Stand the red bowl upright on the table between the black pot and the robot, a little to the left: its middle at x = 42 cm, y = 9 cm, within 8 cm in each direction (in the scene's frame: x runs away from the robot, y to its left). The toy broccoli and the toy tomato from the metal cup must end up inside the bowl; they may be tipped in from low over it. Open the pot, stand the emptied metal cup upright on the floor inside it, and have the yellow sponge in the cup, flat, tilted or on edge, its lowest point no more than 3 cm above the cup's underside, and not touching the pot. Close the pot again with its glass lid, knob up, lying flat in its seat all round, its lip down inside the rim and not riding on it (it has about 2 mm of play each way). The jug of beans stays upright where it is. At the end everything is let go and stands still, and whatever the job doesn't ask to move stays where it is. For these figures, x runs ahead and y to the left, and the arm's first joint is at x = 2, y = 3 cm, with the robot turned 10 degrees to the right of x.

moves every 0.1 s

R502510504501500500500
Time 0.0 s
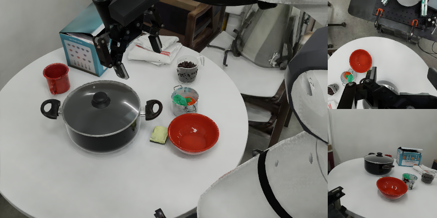C546 R488627399531595490431515429089e546552317

R505521509503500500500
R509541518506500500490
R515557526508501499490
R520571531510502499484
R522579533511502499493
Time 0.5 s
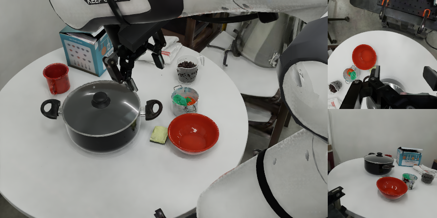C546 R491644407531595497432520430074e545551319

R522582534512502499486
R522582533513502499493
R521581533513503499486
R520581533512503499492
R519582533511503499483
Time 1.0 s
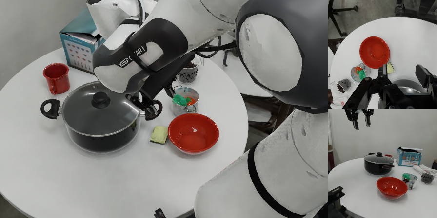C546 R498674420532594512431532435054e538550331

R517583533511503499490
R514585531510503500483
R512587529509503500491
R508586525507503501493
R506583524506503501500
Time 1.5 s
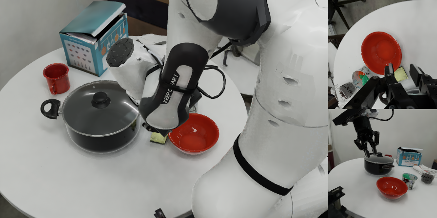C546 R506704430535590525432543441036e528554357

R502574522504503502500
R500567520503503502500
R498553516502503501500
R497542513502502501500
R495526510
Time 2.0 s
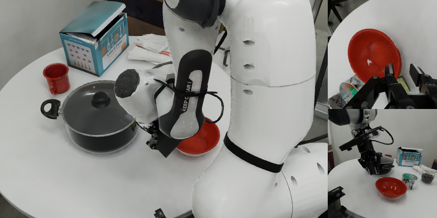C546 R507726433535590525430543443036e522566379

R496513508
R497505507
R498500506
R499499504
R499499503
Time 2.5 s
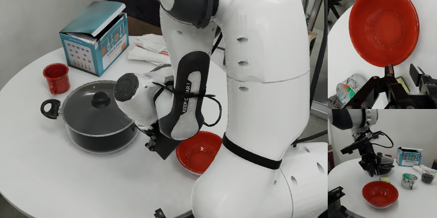C546 R506728435535590526430544444036e521568382

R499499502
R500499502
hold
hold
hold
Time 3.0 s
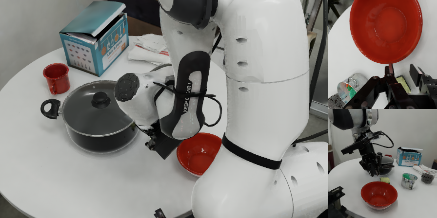C546 R506728435535590527429544445036e520568382

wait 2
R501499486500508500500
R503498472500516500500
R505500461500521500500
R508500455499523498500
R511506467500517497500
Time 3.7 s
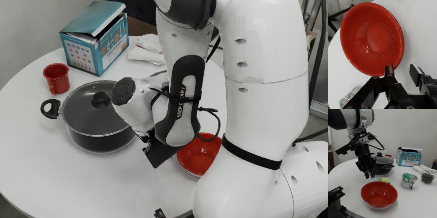C546 R506730427537591520419542459036e519569381

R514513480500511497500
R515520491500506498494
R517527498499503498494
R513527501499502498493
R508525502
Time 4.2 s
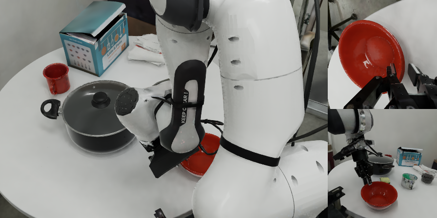C546 R511736424540590518417544465029e518572385

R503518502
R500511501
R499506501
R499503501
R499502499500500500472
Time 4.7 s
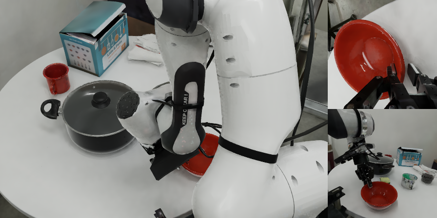C546 R512739424541590517417544465027e517574387

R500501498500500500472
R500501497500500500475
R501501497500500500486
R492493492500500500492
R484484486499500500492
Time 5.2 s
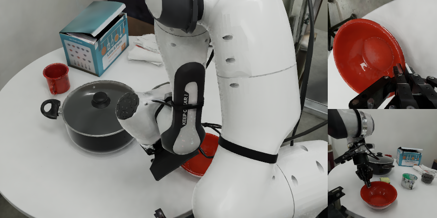C546 R511739424540590518417544465009e516574387

R464475475499500500492
R448466466
R435464460
R430465458500498497492
R428473458500498496492
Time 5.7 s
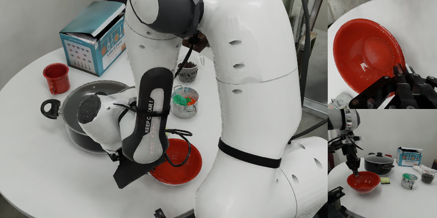C546 R486733412538591517416541466009e510571379

R428480461500499496492
R429488467500500496492
R431494470499500497492
R439502474499501497492
R448507476498502497492
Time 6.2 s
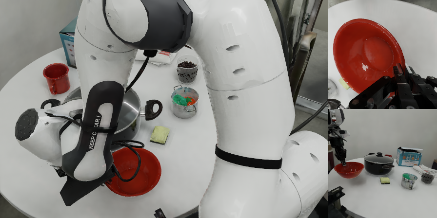C546 R458728400537591520417542464009e500572373

R465516483498502497492
R479522489498503497492
R492524494498503496492
R499523497498502496492
R502519500499502497492
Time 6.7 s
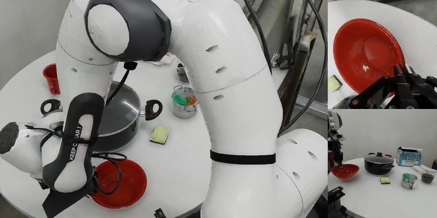C546 R450736396538591517417542464009e493579376

R502516501500501497492
R501511501
R500508500
R500504500
hold
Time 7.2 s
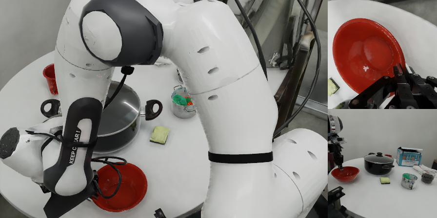C546 R450739396539590517417543465009e490583377

hold
hold
R501502500500500499524
R501502500500500499524
R501501500500500499523
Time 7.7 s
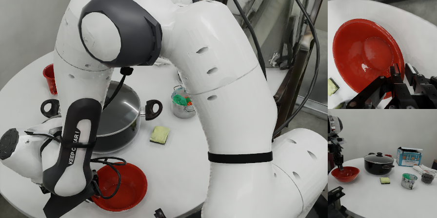C546 R450740396540590517417544465024e490583377

R501500500500500499513
hold
R501498500
R501497500
R501498500
R501498500
R500498500
R500498500
R500498500
R500498500
R500498500
R500498500
R496484498
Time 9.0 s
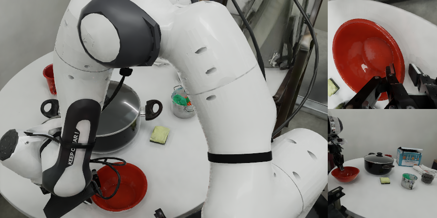C546 R450740396541590517417544465032e490583377

R492471496
R493448497
R496429498
R502414507497501502500
R508406516496502504500
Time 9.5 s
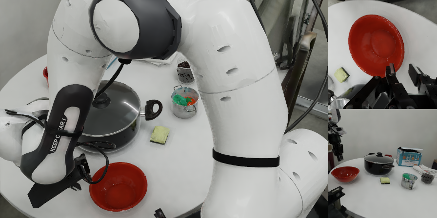C546 R445721397540590518417544466032e497573371

R514411535495504507505
R517419549495506510505
R518440565494507513515
R516458575493509515511
R511480583493509517518
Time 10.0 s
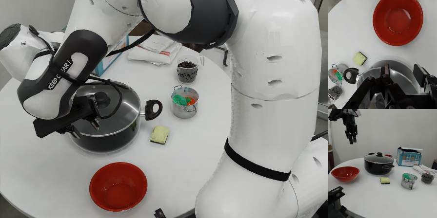C546 R450693420530595510409531474049e513561364

R505495589493510519509
R501507590494510519521
R497514590494510519513
R494522581495509518511
R491526574495508516500
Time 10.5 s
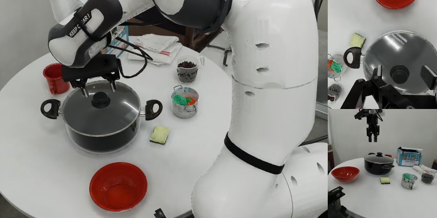C546 R454692451510599503402511486071e518565375

R490531556496505513500
R490533541497503510500
R490526525498502507500
R491518515499501505500
R492510510500500504500
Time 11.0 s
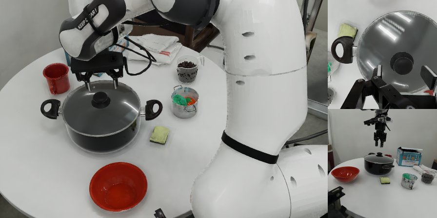C546 R453699462503600500401503490071e517572385

R494506508500500504500
R495505507500500503500
R496505506500500503500
R497506506
R499505505
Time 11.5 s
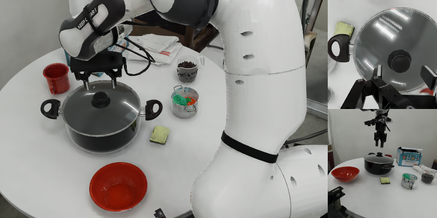C546 R452700464501600500401501490071e517573386

R500504503
R500502502
hold
hold
R501498499
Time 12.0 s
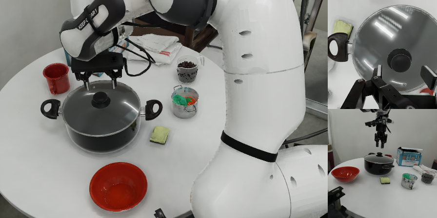C546 R451701464500600500401500490071e517574387

R501499499
R501499499
R501499499
R501499499
R501499499
R501499499
R495505504
R490511509
R490522510
R490532509
R493539508500499500493
R494541507501499499493
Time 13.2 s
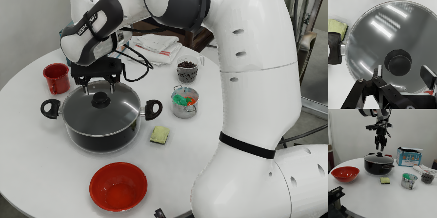C546 R449708466499600499400499490067e515578391

R496534507501499499493
R496527507
R496516507
R497508507
R498501505
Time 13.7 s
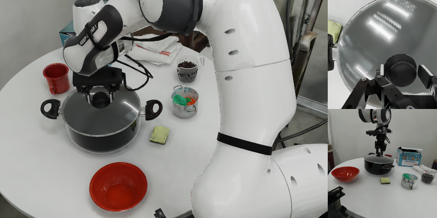C546 R449716466499600498401498490063e514583394

R500496503502499498500
R500497501502500498460
R502498500501500498460
R502499499501500498460
R503499499501500498460
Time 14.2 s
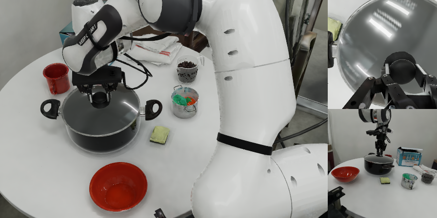C546 R448715467499600499401499489047e513583394

R502499499501500498460
R502499499501500498460
R502499499501500498460
R502499499
R502499499
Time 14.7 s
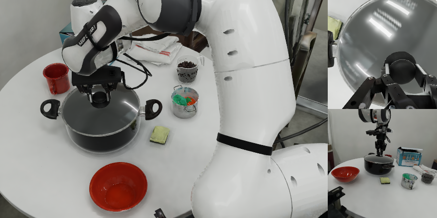C546 R448715467499600500401499488047e513583394

R503500499
R503500498
R504489497
R505478495
R504463493
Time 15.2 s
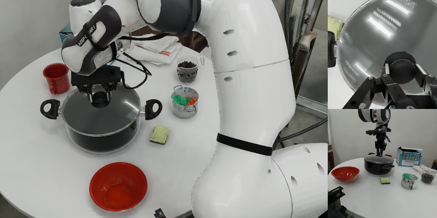C546 R449714467501600500401501489047e513582393

R502449492
R485439478
R468435463
R449445444499501503490
R438457432499501503490
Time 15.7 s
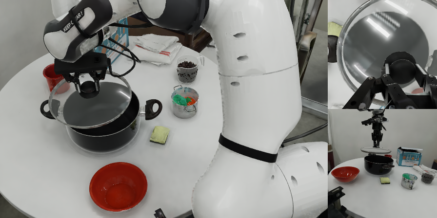C546 R440697459502600501401502489047e512574385

R433472426
R432483426
R433488430498501502490
R434490433498501502490
R439495441
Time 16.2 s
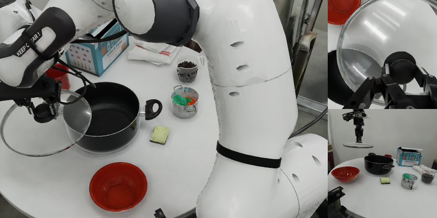C546 R415694430502600501401502489047e503572376

R442500449
R453523466
R463546480
R477569497
R485583508498500503490
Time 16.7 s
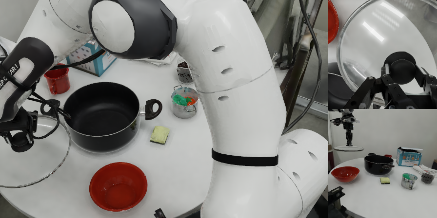C546 R404707416504600501401504489047e494578375

R489581514499500504490
R490573515499500504490
R487555512499501504490
R485541510500501504490
R483526508500501504490
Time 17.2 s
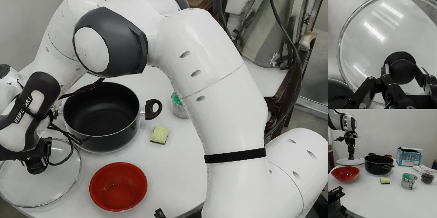C546 R406733418504600500401504489047e486592382

R482517506500500504490
R483512505500500504490
R484510505500500504490
R486508505500500504490
R487507505500501504490
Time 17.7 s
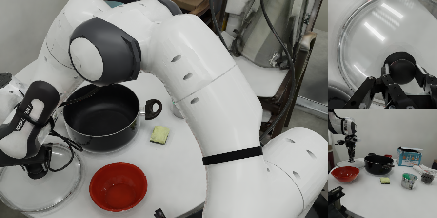C546 R405739419503600500401503489047e484597383

R487504505500501504490
R489503504500501503490
R490502503
R490502502
R491502502499500503528
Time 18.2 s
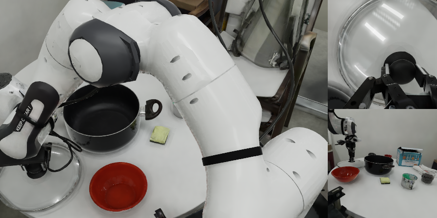C546 R404739419502600501401502489047e484597383

R491502502499500503528
R492502502499500502528
R494502501499500502520
R497504498499500501510
R499504497
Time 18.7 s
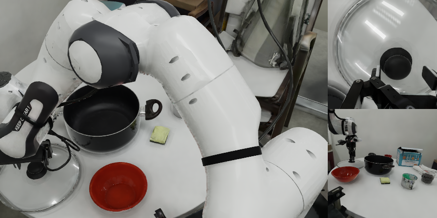C546 R402739420501600501401501490075e483598383

R500503497
R500501498
hold
hold
hold
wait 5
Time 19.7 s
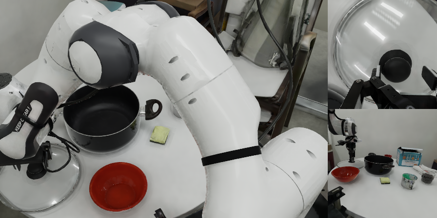C546 R402740420500600500401500490074e483599383

R501486499
R501472500
R504450502499501500500
R510432503499502499500
R531424511496509498500
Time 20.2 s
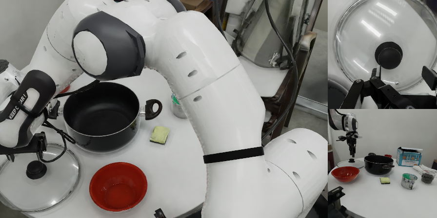C546 R399729422497600499400497492074e487593383

R551424518494516497500
R572440528490524497494
R585456535488529498494
R591475538487532499490
R591487538487534501495
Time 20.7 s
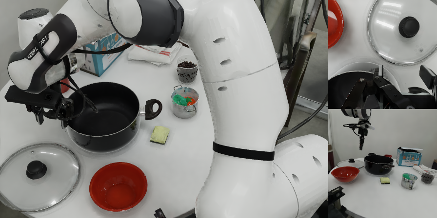C546 R422710438494599487403498526065e503579385

R588494536487535502492
R585495535487535503500
R583495536487535505493
R582494537488535506500
R581493537489535507493
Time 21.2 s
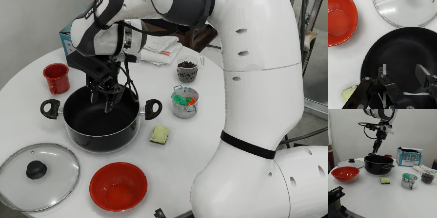C546 R454710457476595478426498568055e520577391

R581493537489534507500
R579493537490534509493
R577493538491534510500
R576494540492535511492
R575495541493535511500
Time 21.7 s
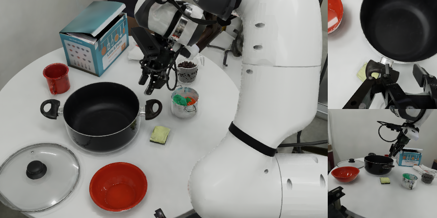C546 R485709475454588485466498594045e536577394

R573499543494534512490
R572502546495534513494
R567511546497532513493
R564519546498531513500
R550530538498525511500
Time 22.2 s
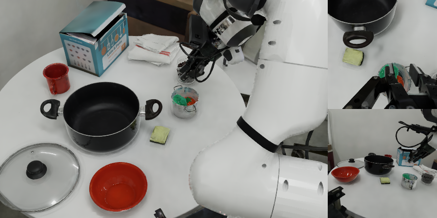C546 R514710491438578507510499600035e550582397

R539538533499520508500
R522540524499513505500
R509539517500508503500
R500526512500504501500
R497514509
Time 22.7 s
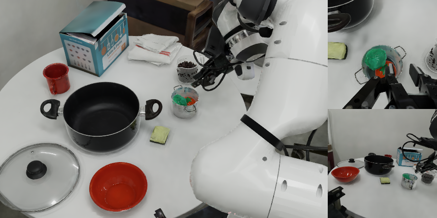C546 R523723497435574516524500597035e556591402

R498505507
R499501506
R499500504
R499502502
R499503501
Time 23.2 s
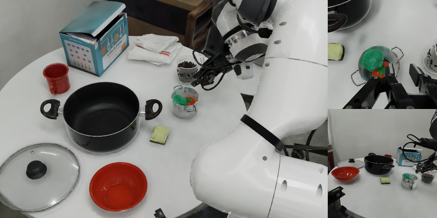C546 R522723498435574517524499597035e556593403

R499503500
R499502500
hold
hold
hold
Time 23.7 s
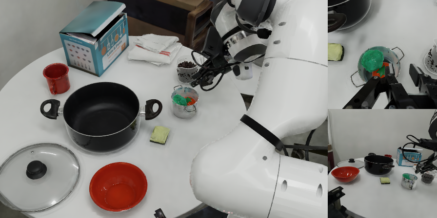C546 R522723498435574517525500597035e556593403

hold
hold
hold
R503501499500506500500
R504501498500513500500
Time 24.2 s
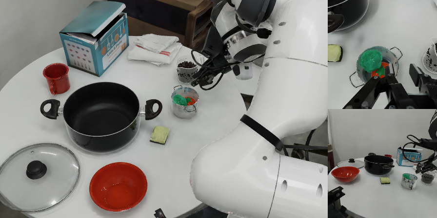C546 R523723500436574519529500596035e556593403

R503506497499517500500
R499509493499517500500
R494515493499511500494
R491519495500506500494
R490523498501501500492
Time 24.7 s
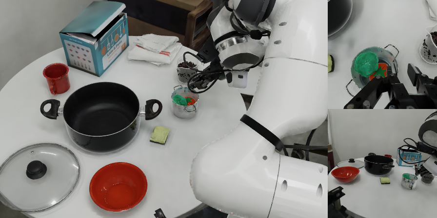C546 R522729500440575529545502589029e555594404

R489526501
R491522504
R492518506
R495510506
R497504505
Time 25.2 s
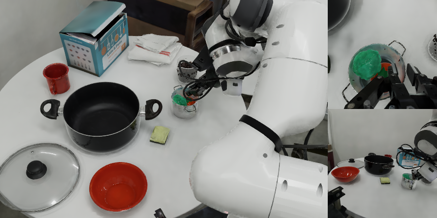C546 R519736500440575528545502589026e555599407

R498501504
R498499503
R499499501502499500475
R499499499501500500475
R500499498500500500477
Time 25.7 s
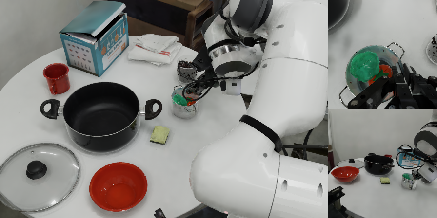C546 R519736501440575530545500590010e555600407

R501499497500500501488
R499489491500500501494
R497479486500500501494
R494464477499500500494
R492450469
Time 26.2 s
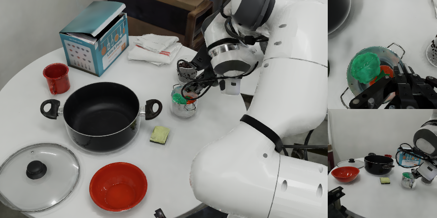C546 R517733500440574531545500589007e555598406

R492446466
R494447465
R498461469
R501475475
R503486480
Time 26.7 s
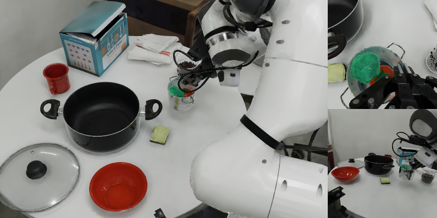C546 R515720494440574531544498590007e553586399

R502492484
R502493487
R502492488
R501491491
R500492494
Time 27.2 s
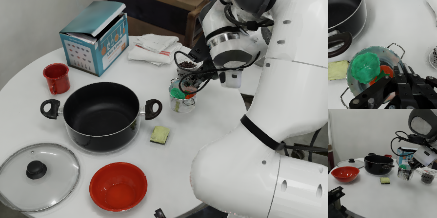C546 R516719491441575530545500590007e553584398

R499494496
R499497498
hold
hold
R499502501
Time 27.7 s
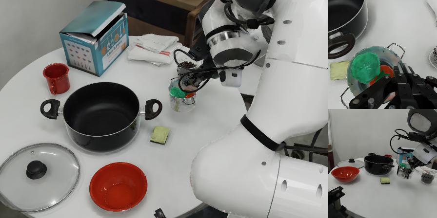C546 R515718490441575530545500589007e553582397

R499502502
R500502502
R500502502
R500502502
R500502502
R500502502
R500499491501495500494
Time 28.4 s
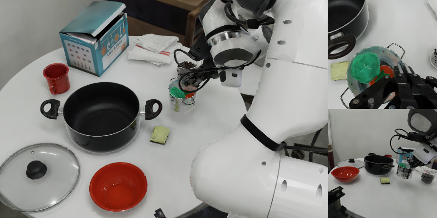C546 R515718490440575529545501589007e553582396

R500496479501491500494
R498490454501481499494
R496484433502474498494
R489477416504466497494
R482473407506462496494
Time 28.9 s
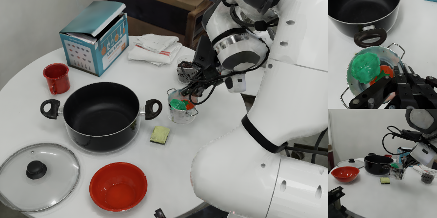C546 R511716474433573513520500598007e553577392

R471474405508458495494
R462477407510456495494
R450482414513454495494
R442486421515453497494
R435490429517452499494
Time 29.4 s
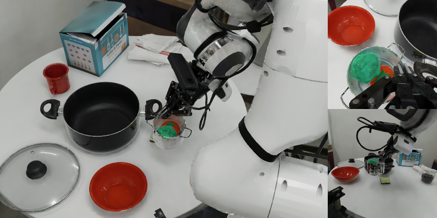C546 R493710443435574485465488593007e546567383

R433493436517452502494
R432496441517452505494
R433498444517452507494
R433499446516452510494
R432500448514452512494
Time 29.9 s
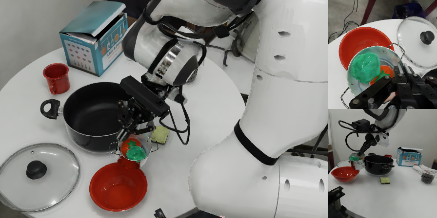C546 R465708419445574462421469553007e535566382

R436502450514451516494
R439503455515451519494
R454502463517453525494
R468501469518455530494
R487500477517459535494
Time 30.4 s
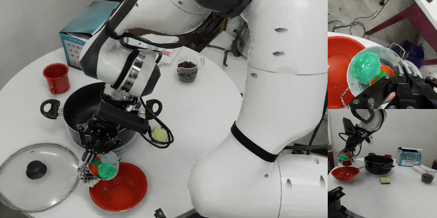C546 R446708400455570445418443493007e530569385

R501499483516462538494
R511499488514466540494
R516501489512470540494
R518503489510473541494
R518504490509475542494
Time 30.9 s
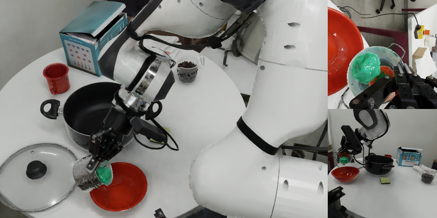C546 R452708394449556435463417458007e540575392

R517505492508478541494
R515505496508481540494
R513505500507484539494
R513506503507486539494
R514507505507488538494
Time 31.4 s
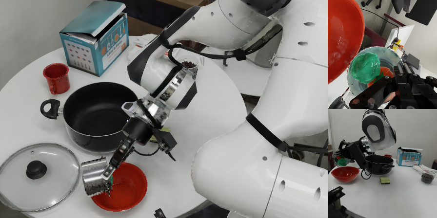C546 R460709391443536426514415449007e555587400

R515509507507490537494
R515511507508492537494
R514512508508493536494
R512512508509494534494
R511512508509494531494
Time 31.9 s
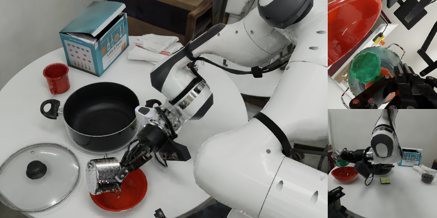C546 R468711391440518422551433446007e566602404

R505509507507496522494
R501506506505498514494
R498504504504498509494
R498503503504498506494
R498503503504498504494
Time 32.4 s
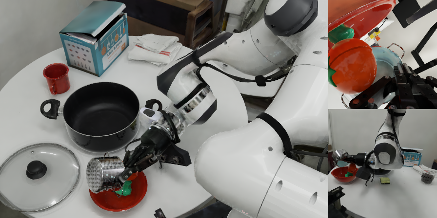C546 R469713392440512421560441446007e570609405

R498503503503499503494
R498503502502499503494
R498502501
R498502500
hold
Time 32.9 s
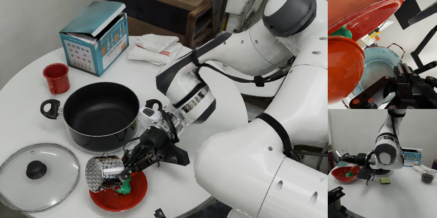C546 R469713393440512421562445445007e569610406

hold
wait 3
R497496500499503493494
R492492500497505487494
R484485501495511474494
R477478502494515464494
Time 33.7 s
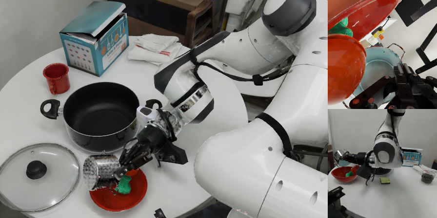C546 R465712394437514424553436445007e567607405

R474473502493518455494
R476472501493519448494
R479474504493520445494
R483477506493521443494
R486481514492523443494
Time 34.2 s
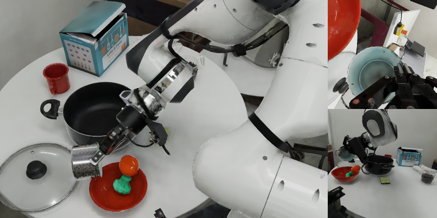C546 R451702398436540435496413450007e554583397

R488483521491525444494
R489486532490529447494
R490488542489532449494
R491491555487536453494
R491494565486537456494
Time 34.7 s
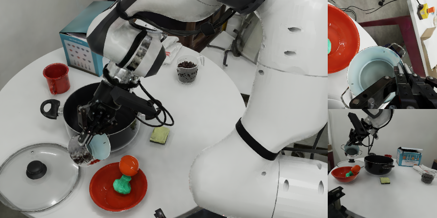C546 R445697410451568445432431475007e535569385

R492497575484539459494
R491498581482540461494
R491502588480540464494
R489506592478540467494
R489514593478538471494
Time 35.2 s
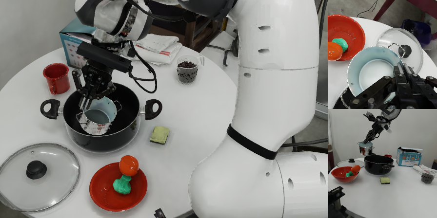C546 R442693440461577450408470525007e525576391

R490521592478536475494
R491535579480530480494
R491547566483524485494
R492560545488516490494
R492567529492511493494
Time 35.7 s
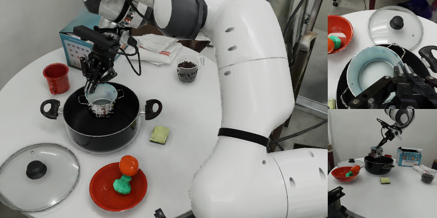C546 R441705463461575446416495554007e519598405

R493568516495507495494
R494565510497505496494
R496556509498504497494
R497548510500504497494
R497537511501504498494
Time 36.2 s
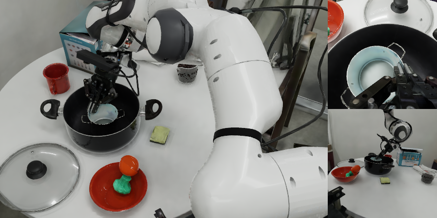C546 R440727463461573444417500556007e515616410

R498529511501504498494
R498522510501504498494
R499519509502503498494
R499516508502503498494
R499514507502503498494
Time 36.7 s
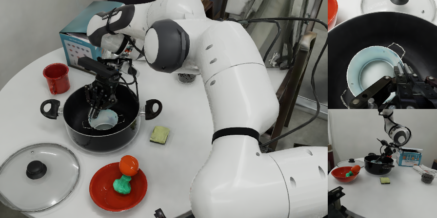C546 R440733464461573444418500557007e514622411

R499511507502503498494
R500509507501503498494
R501508507501503498494
R501507506501503498494
R501507505501503498520
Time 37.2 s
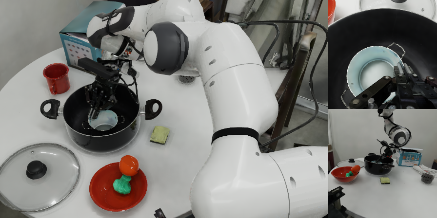C546 R439734465461573444418500557007e514623411

R501506505501503498520
R500506504501503498519
R500505503501502499509
R499503502
hold
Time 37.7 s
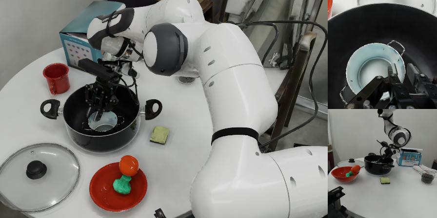C546 R440736466461574446419500558026e514624411

hold
hold
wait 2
R500488499
R500475499
R501456498
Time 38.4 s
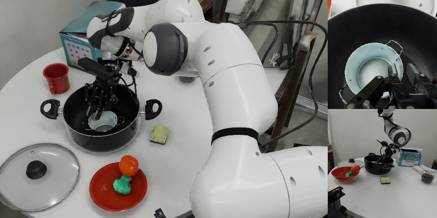C546 R439734467461575447419499559026e514622410

R502439495
R512429478503498496500
R522425460506497493500
R536437440512496489521
R539457441511496489521
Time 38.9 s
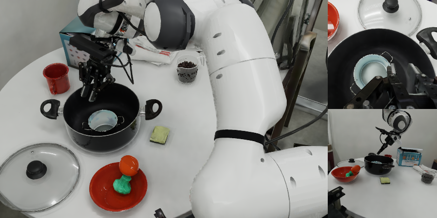C546 R439712467464582455419495558034e515601404

R554472418514495485519
R566493400517494481524
R572499394523493480515
R578503383523492479535
R586513367521492477525
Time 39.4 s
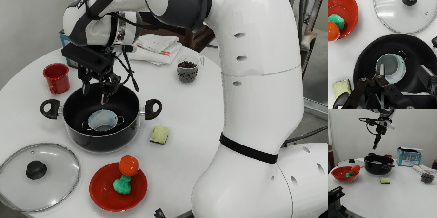C546 R448702453479596483415491552066e516572384

R590528366516493478523
R588537372513494481516
R574539398509495486506
R551528435508497492500
R529511467505498497500
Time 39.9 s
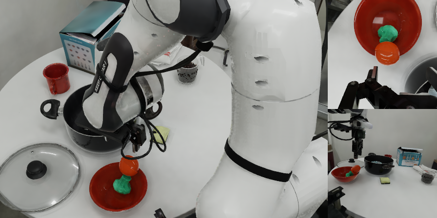C546 R470715419499600498411500546085e517560367

R516501485503499499500
R510495493
R507493494
R507494493
R506494492
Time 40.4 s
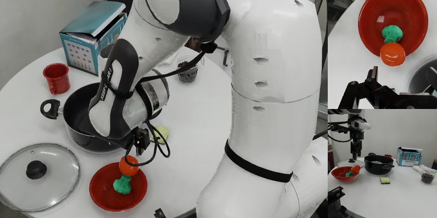C546 R472716418500600500411500546085e517560366

R506495492
R504496494
R503498497
hold
hold
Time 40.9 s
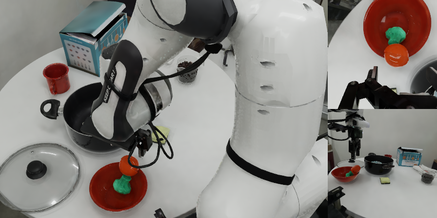C546 R473714416500600500411500545085e518559364

hold
R499501501
R499501501
R499501501
R499501501
R499501501
R499501501
R499501501
R498511501
R498522501
R498532501
R498539501
R497541502
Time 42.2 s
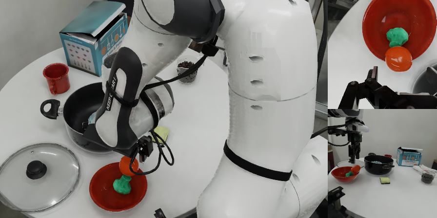C546 R474721415500600501411499545085e515562368

R496541504
R496535504
R496529504
R497519504
R497511504
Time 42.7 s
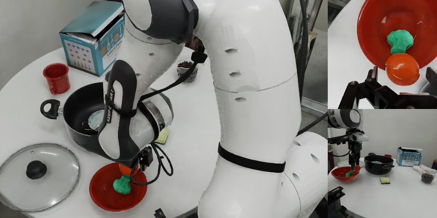C546 R473731415500600500411500545085e509568375

R497506504
R498504503
R499503502500500499460
R500503500500500499460
R500503500500500499460
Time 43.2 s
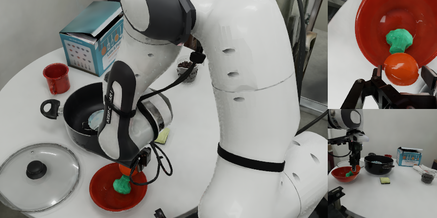C546 R473731416500600500411500545067e508569376

R500502499500500500460
R500502500500500500460
R500502500500500500460
R500492499500500500460
R499483498500500500460
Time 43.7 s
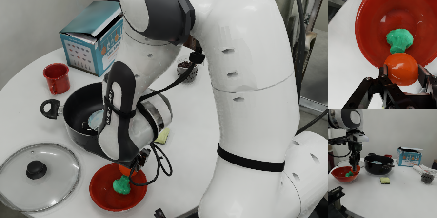C546 R473731416500600500411500545053e508569375

R493479485
R486477471
R481480453
R478484442
R481492443
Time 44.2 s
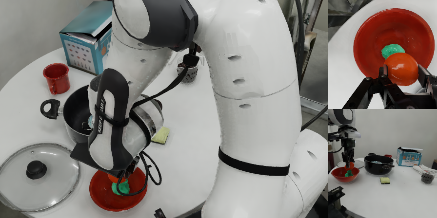C546 R465728405499600501411499545053e505566369

R485499449
R494512467
R500523483
R505529495
R506531500
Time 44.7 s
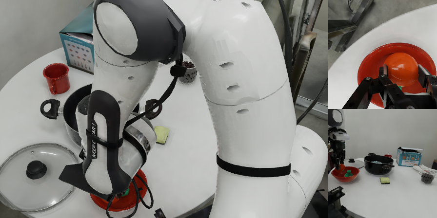C546 R462733394500600500410500545053e499568366

R503526502
R500520502
R498512502
R498506501
R498503501500500500519
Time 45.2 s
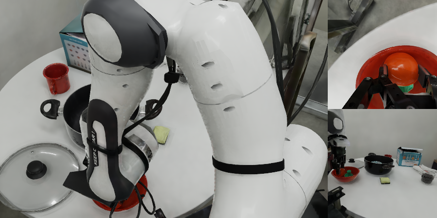C546 R462739395500600500411500545053e495573369

R498501501500500500519
R499500501500501500519
R499500501500501500513
hold
hold
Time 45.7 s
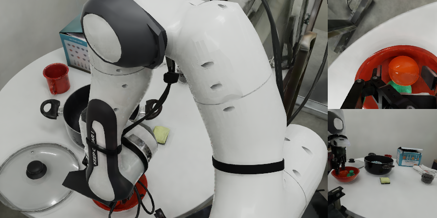C546 R462739395500600500411500545073e494573369

hold
hold
hold
hold
hold
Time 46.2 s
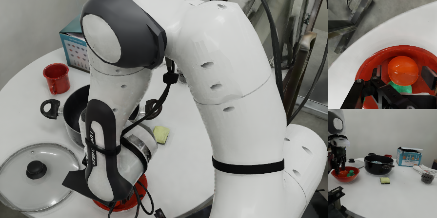C546 R462739395500600500411500546073e495573369

hold
R501489500
R501477500
R501462499
R502449498
R506449500498492500500
R511454502496485501500
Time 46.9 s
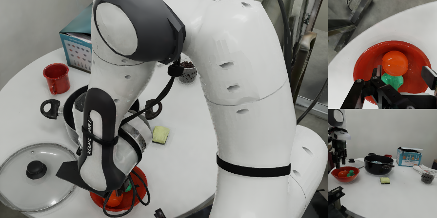C546 R459729396500600500410500543073e501567366

R519466510493473502500
R524475517491463502500
R526484522489454501500
R525488526488450500500
R520491527487447499500
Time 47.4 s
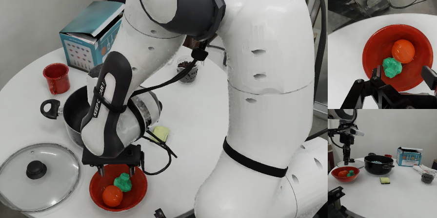C546 R467723403502599488400501494073e514563371

R517493528487446498500
R515497528487445496500
R515500529487445494500
R516502530488445492500
R516503532489445491500
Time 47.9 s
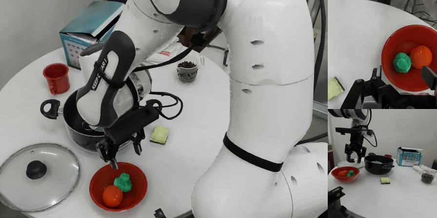C546 R474721413521596480427501431073e517566377

R517503534491445490500
R517502535493445489500
R517501535495445488500
R517500535496445487500
R518499536499446486500
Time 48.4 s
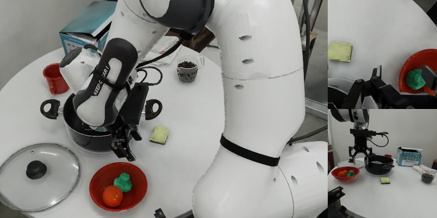C546 R480722424543590495489500401073e513571382

R519498537501446485500
R519497537503446485505
R520496536504446486505
R520497534506446487500
R519499531506445489500
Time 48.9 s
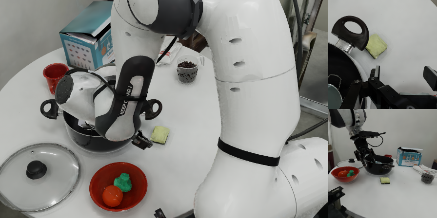C546 R486722438550580534555501417078e510572381

R518503527507447491500
R517506524507449492500
R514513519507457495500
R511521514506463497500
R506528507504475499500
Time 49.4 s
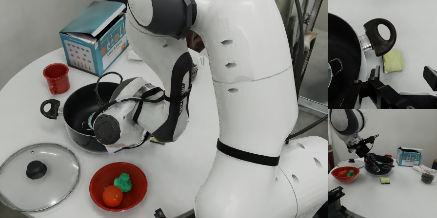C546 R492727448527570566593499463078e510574383

R502531502502485501500
R498523499500492501500
R496513501501496502500
R496504503501498502500
R497500503
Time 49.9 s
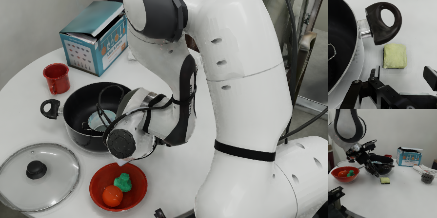C546 R493734448522570568596498471078e508578387

R497498503
R498499502
R499499501
hold
hold
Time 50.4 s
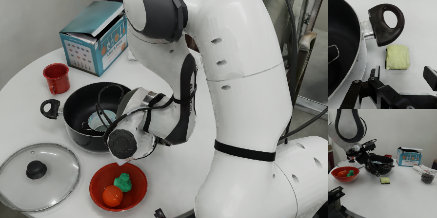C546 R492734448520570569596500472078e508578387

hold
hold
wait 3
R505505502500494500500
R508510504500488500500
R510518508500490500500
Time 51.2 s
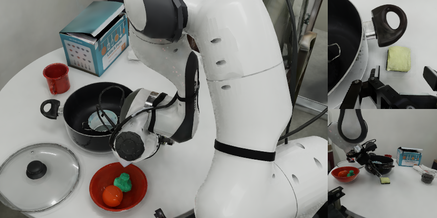C546 R492735450514569571598500480078e509579388

R510526511499495500500
R506530513499498500494
R501533517499499500494
R498530516500500500494
R498526514
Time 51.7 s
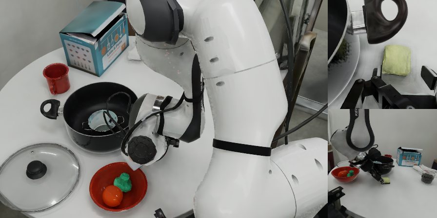C546 R495743453513569571598500483071e509585394

R498518510
R498511507
R498506506
R499503505
R499502504500500500460
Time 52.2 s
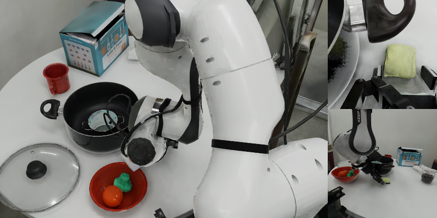C546 R495746455513569571598500482070e508589396

R500502501499500500460
R500502500499500500460
R499501499499500500460
R499501499499499500460
R499500498499499500460
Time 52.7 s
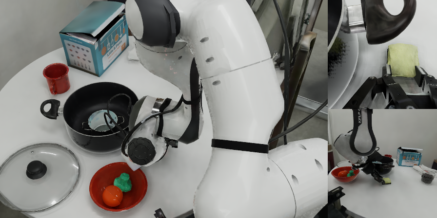C546 R495747456513569571598500482044e508590396

R499500498499500500460
R499500498499500500460
hold
hold
hold
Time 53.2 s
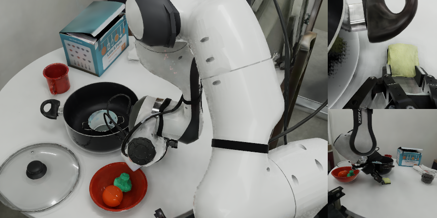C546 R495747455512570571598500483044e508589396

R507493492
R515486485
R526474472
R536462462
R535450464
R531441470503501501490
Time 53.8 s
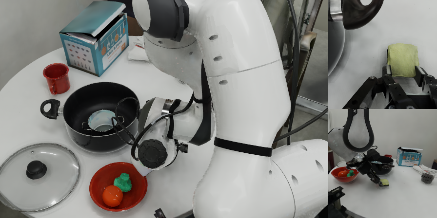C546 R503742446513572568599499483043e512582392

R519424481504502502490
R510412488503504504490
R498404494502512511490
R491400498502521516490
R483420502505530523490
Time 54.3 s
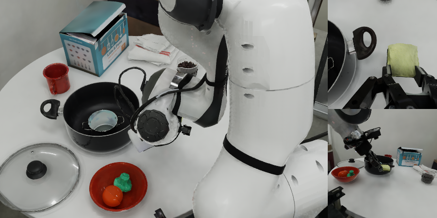C546 R502715445514573567594511469043e521564375

R478444503509536528490
R475470503513540529490
R472489502516543528490
R471497505518547524490
R469500508519549522490
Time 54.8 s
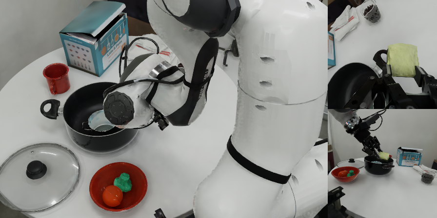C546 R492703448525568569557547433043e520559367

R468503511518551519490
R470505512516552518490
R471507513514553516490
R472508513513553516490
R473509512511553516490
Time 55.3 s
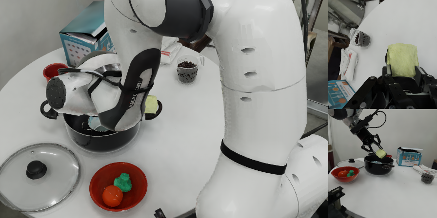C546 R481702451551566555494566426043e510566373

R473509511511553517490
R473509510510553518490
R472508509510553520490
R471507508511551522490
R472507507512550523490
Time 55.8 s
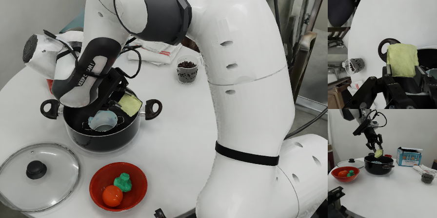C546 R470704456556578527434562458043e505574381

R473506507515547525490
R473506506517545527490
R472507505521542529490
R473506505525540530490
R476509502528536527490
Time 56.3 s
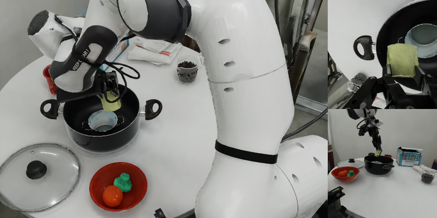C546 R457706463535591524406532516043e505576383

R480510499529532523490
R485518495528526516490
R488526493525521512490
R493530492517514507490
R498532494510509503490
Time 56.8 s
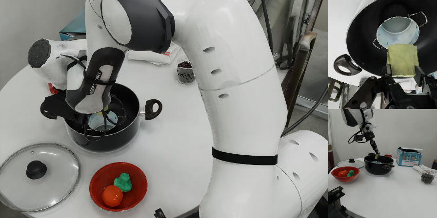C546 R450713463525586544412502547043e500577381

R502523497505506501490
R503513500503503500490
R502504502503502499490
R501501502503501499490
hold
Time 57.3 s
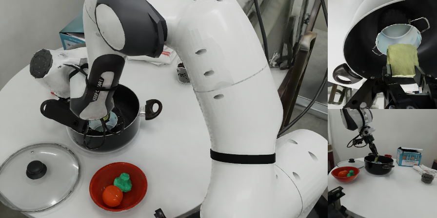C546 R450717463525586545413500550043e498580381

hold
R501502499
R501502499
R502501499
hold
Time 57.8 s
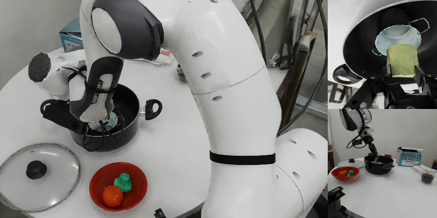C546 R450718463526585546413500550043e496580381

hold
hold
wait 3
R501510499
R501520499
R500529499
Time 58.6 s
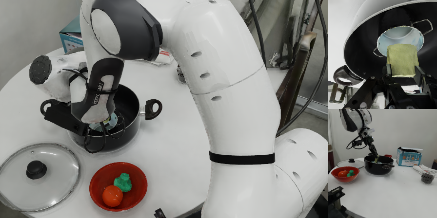C546 R451720462527584546413500550042e496581381

R499535500
R496531502
R494525503
R493515504
R493508504
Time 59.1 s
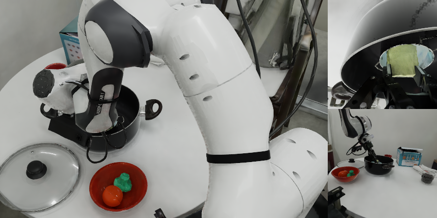C546 R452729462529584546414502551042e493587384

R494503504500500502516
R494502503500500502516
R496502502500500502516
R498502500499500501510
R499502499
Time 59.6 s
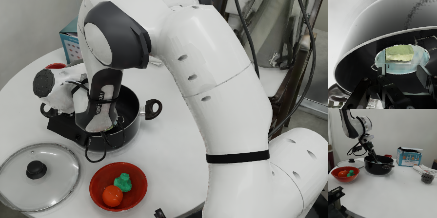C546 R450730463527585546414500550058e492588384

hold
hold
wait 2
R500488499
R500476499
R497460495498497500500
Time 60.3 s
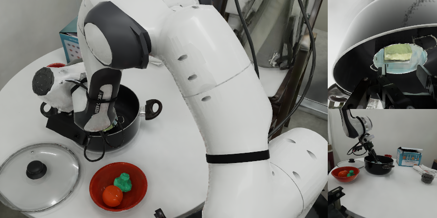C546 R449728463526585546414499551058e493587384

R494446490497495500500
R479445471491486502500
R468449453486478504500
R457463438481470504506
R451474431478466505506
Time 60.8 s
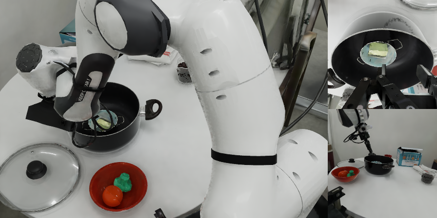C546 R434713453512592538405499530061e498578380

R448486429476463503509
R446494430476462502505
R447505435477464500506
R449514440478465498500
R457527454482471496500
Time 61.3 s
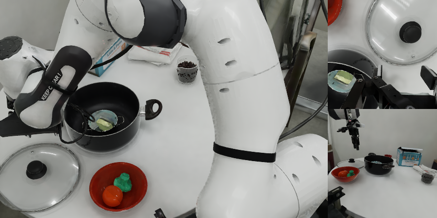C546 R412713427498599512401500486071e500579382

R464537466485477496500
R477539482490485497500
R486537492493491497500
R494524498496495498500
R497511501498497498500
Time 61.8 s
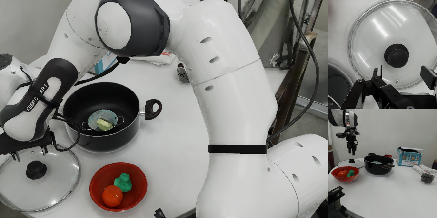C546 R404726419499600500404499471071e494590388

R498501502500498498500
R500496502500498498500
R501495501500498498500
R502496500500498498500
R502496499
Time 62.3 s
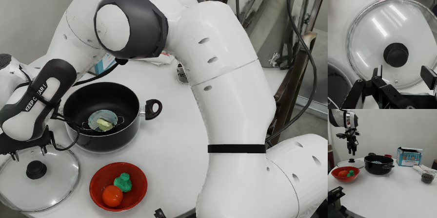C546 R404726420499600500405499470071e494591388

R502497499
R502498499
R502498500
R502498500
R501498500
R501498500
R501498500
R501498500
R501498500
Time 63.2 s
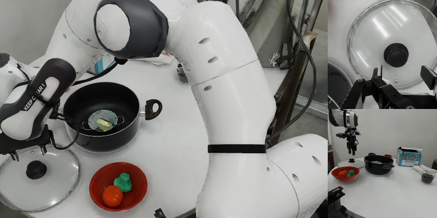C546 R404726420500600500405500469071e494591388

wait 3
R502501499
R502501499
R501510499
R501520499
R500529500500500500495
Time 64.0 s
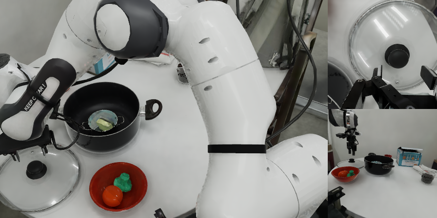C546 R405727419501600499405501469070e494592388

R497537501500500500495
R493541502501500501494
R489543505
R487537507
R487531508502500502500
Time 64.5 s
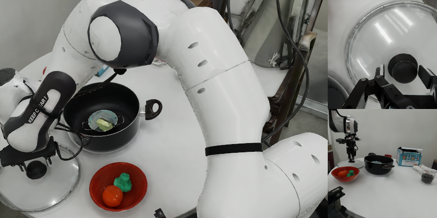C546 R406737418503600498405502469064e491597390

R488522508502500502500
R488515508503500502500
R490508507503500503500
R493504506503500502500
R494504505503500502460
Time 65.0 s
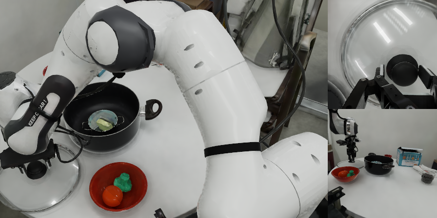C546 R405739418502600498405501469062e490599390

R494504505503500502460
R494504505503500502460
R495505505502500502460
R496505505502500501460
R496505505502500501460
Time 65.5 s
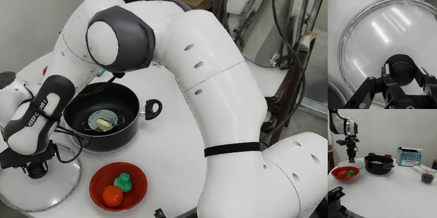C546 R405739418502600498405501469046e490599390

R496505505502500501460
R496505504
R496505503
R497505502
R497505501
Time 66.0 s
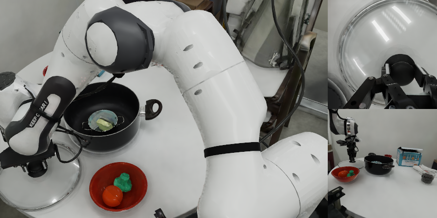C546 R404739420501600500405501469046e489600390

R497493499
R497482497
R497459496
R496435495
R500409496
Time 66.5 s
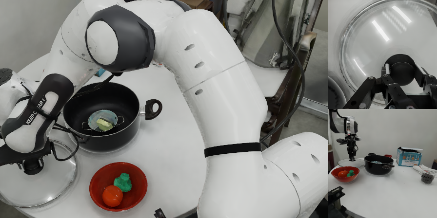C546 R401734420499600500405499470046e490597389

R507391498
R520385503
R532387506499498498490
R547399516499497497490
R558411524499497497490
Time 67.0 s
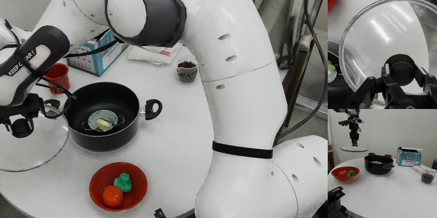C546 R403699428498600501404499472046e500580383

R568434535498497497490
R573451542498497498490
R576470545498497498490
R575482546498497498490
R572495546497497498490
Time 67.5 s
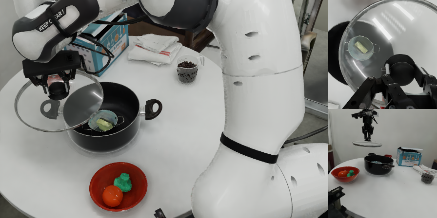C546 R427689450500600502404501472046e513572383

R568502545497497499490
R557513538498496500490
R546524532498496501490
R528531520498496502490
R516535511498496502490
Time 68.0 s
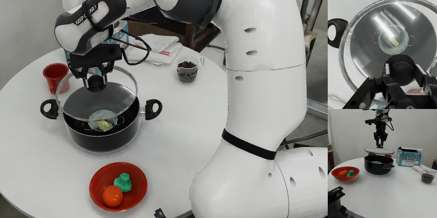C546 R448699466501600501404501472046e518576389

R505528504499496501490
R500519502500497501490
R498505501500497501490
R497494502
R497487502
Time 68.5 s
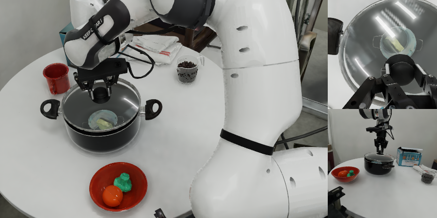C546 R449710467500600499404500471046e518581394

R498484502
R499485501
R500486500
R500487498
R501488497
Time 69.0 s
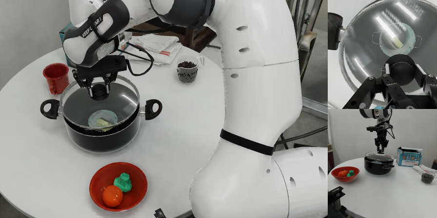C546 R448708468500600501405500470046e518581394

R502490495
R503494494
R503497494
R503500494
R502502495
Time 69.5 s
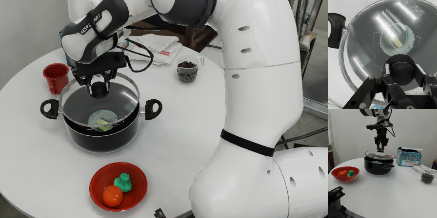C546 R449706468501600500405501469046e518579393

R501502497
hold
hold
hold
hold
hold
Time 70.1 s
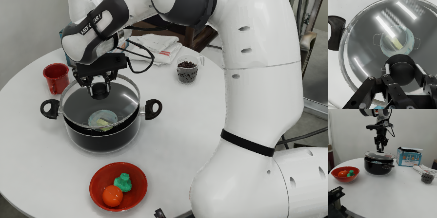C546 R449706467501600500405500469046e518579392

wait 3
R500503498497500498490
R500507497494500496490
R500510496492500495490
R498512499492500495490
R494515503495500497490
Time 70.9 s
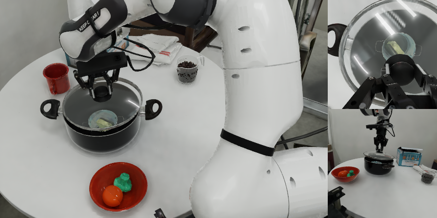C546 R451707464505600494405502469046e518580393

R493518505497500498490
R492515507
R492510509
R493507510
R494505509
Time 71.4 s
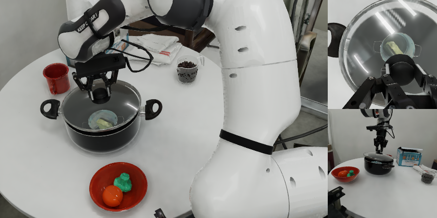C546 R450709465505600492405502469046e517582395

R495506507
R496507506
R496508505
R497508505
R497507506
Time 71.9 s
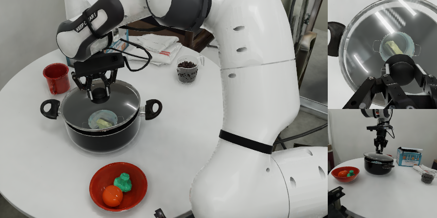C546 R449709465505599491405502469046e516583395

R498506505
R499503504
R500501503
R501499501
R502498500
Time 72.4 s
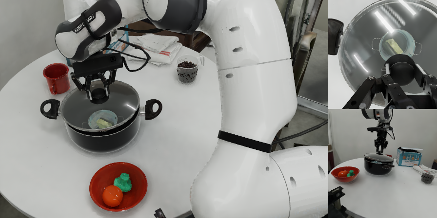C546 R448711467506599491405503469046e515585396

R502498499
R502498499
R502498499
R502498499
R502498499
R501498499
R501498499
R501500499
R501502499
R501504498501500501490
R501507498503500502490
R501509497504500503490
R502510497506500504490
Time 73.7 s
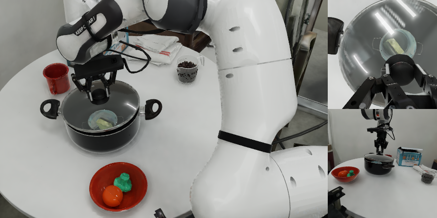C546 R448712467505600493405503468046e515585396

R502510497507501505490
R502510496507502505490
R502508496505502504490
R502505497503502503490
R502503497502503502490
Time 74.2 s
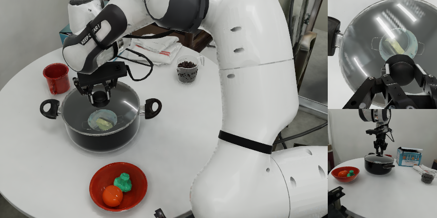C546 R449714466502600499406501467046e516583395

R501503497502503502490
R501502497501503501490
R501502497501503501490
R501502498
R501502498
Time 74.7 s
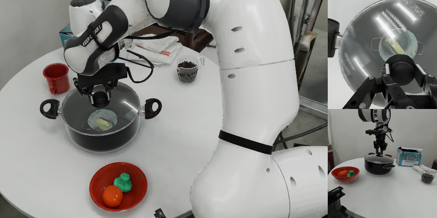C546 R449714466501600500405501469046e516583395

R501502498
R500502499
R500502499
R500502499
R500502499
R500502499
R500502499
R500502499
R500502499
R500502499
R500499499
R500496499
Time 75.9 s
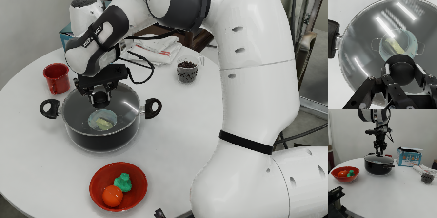C546 R449714466501600500405501469046e516582395

R500495499500500500532
R500494499500500500532
R500488499500500500532
R499482500500499500524
R499469499499499500515
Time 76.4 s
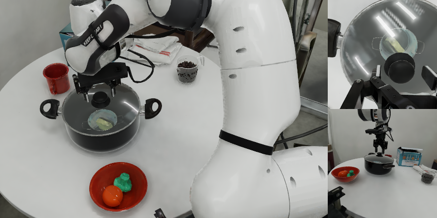C546 R449712466500600501405501470076e517581394

R499459498499499500505
R501445497
R502436495
R503439494498498499500
R503446494498498499500
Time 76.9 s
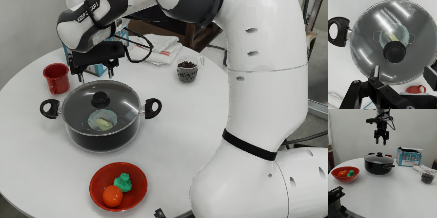C546 R448694467500600502404500472079e519574388

R503466493498497499500
R502482494497497500500
R501494494497497500500
R501499495497497500500
R500498496497497500500
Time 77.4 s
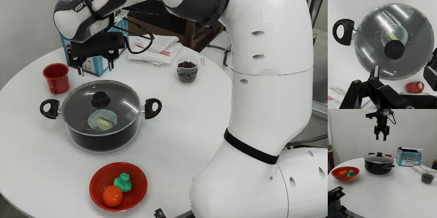C546 R449688466500600502404501472079e520570384

R499497497497497500500
R498496498498497500500
R498496500
R498496501
R499497502
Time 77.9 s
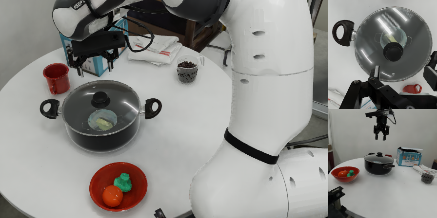C546 R449687465500600500405500469079e520570384

R499499502
hold
hold
hold
hold
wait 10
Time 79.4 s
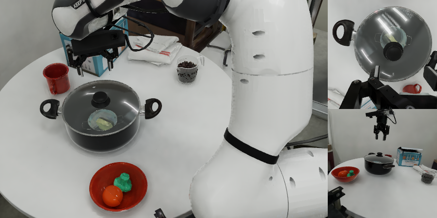C546 R449687466500600500405500469079e520570384

done
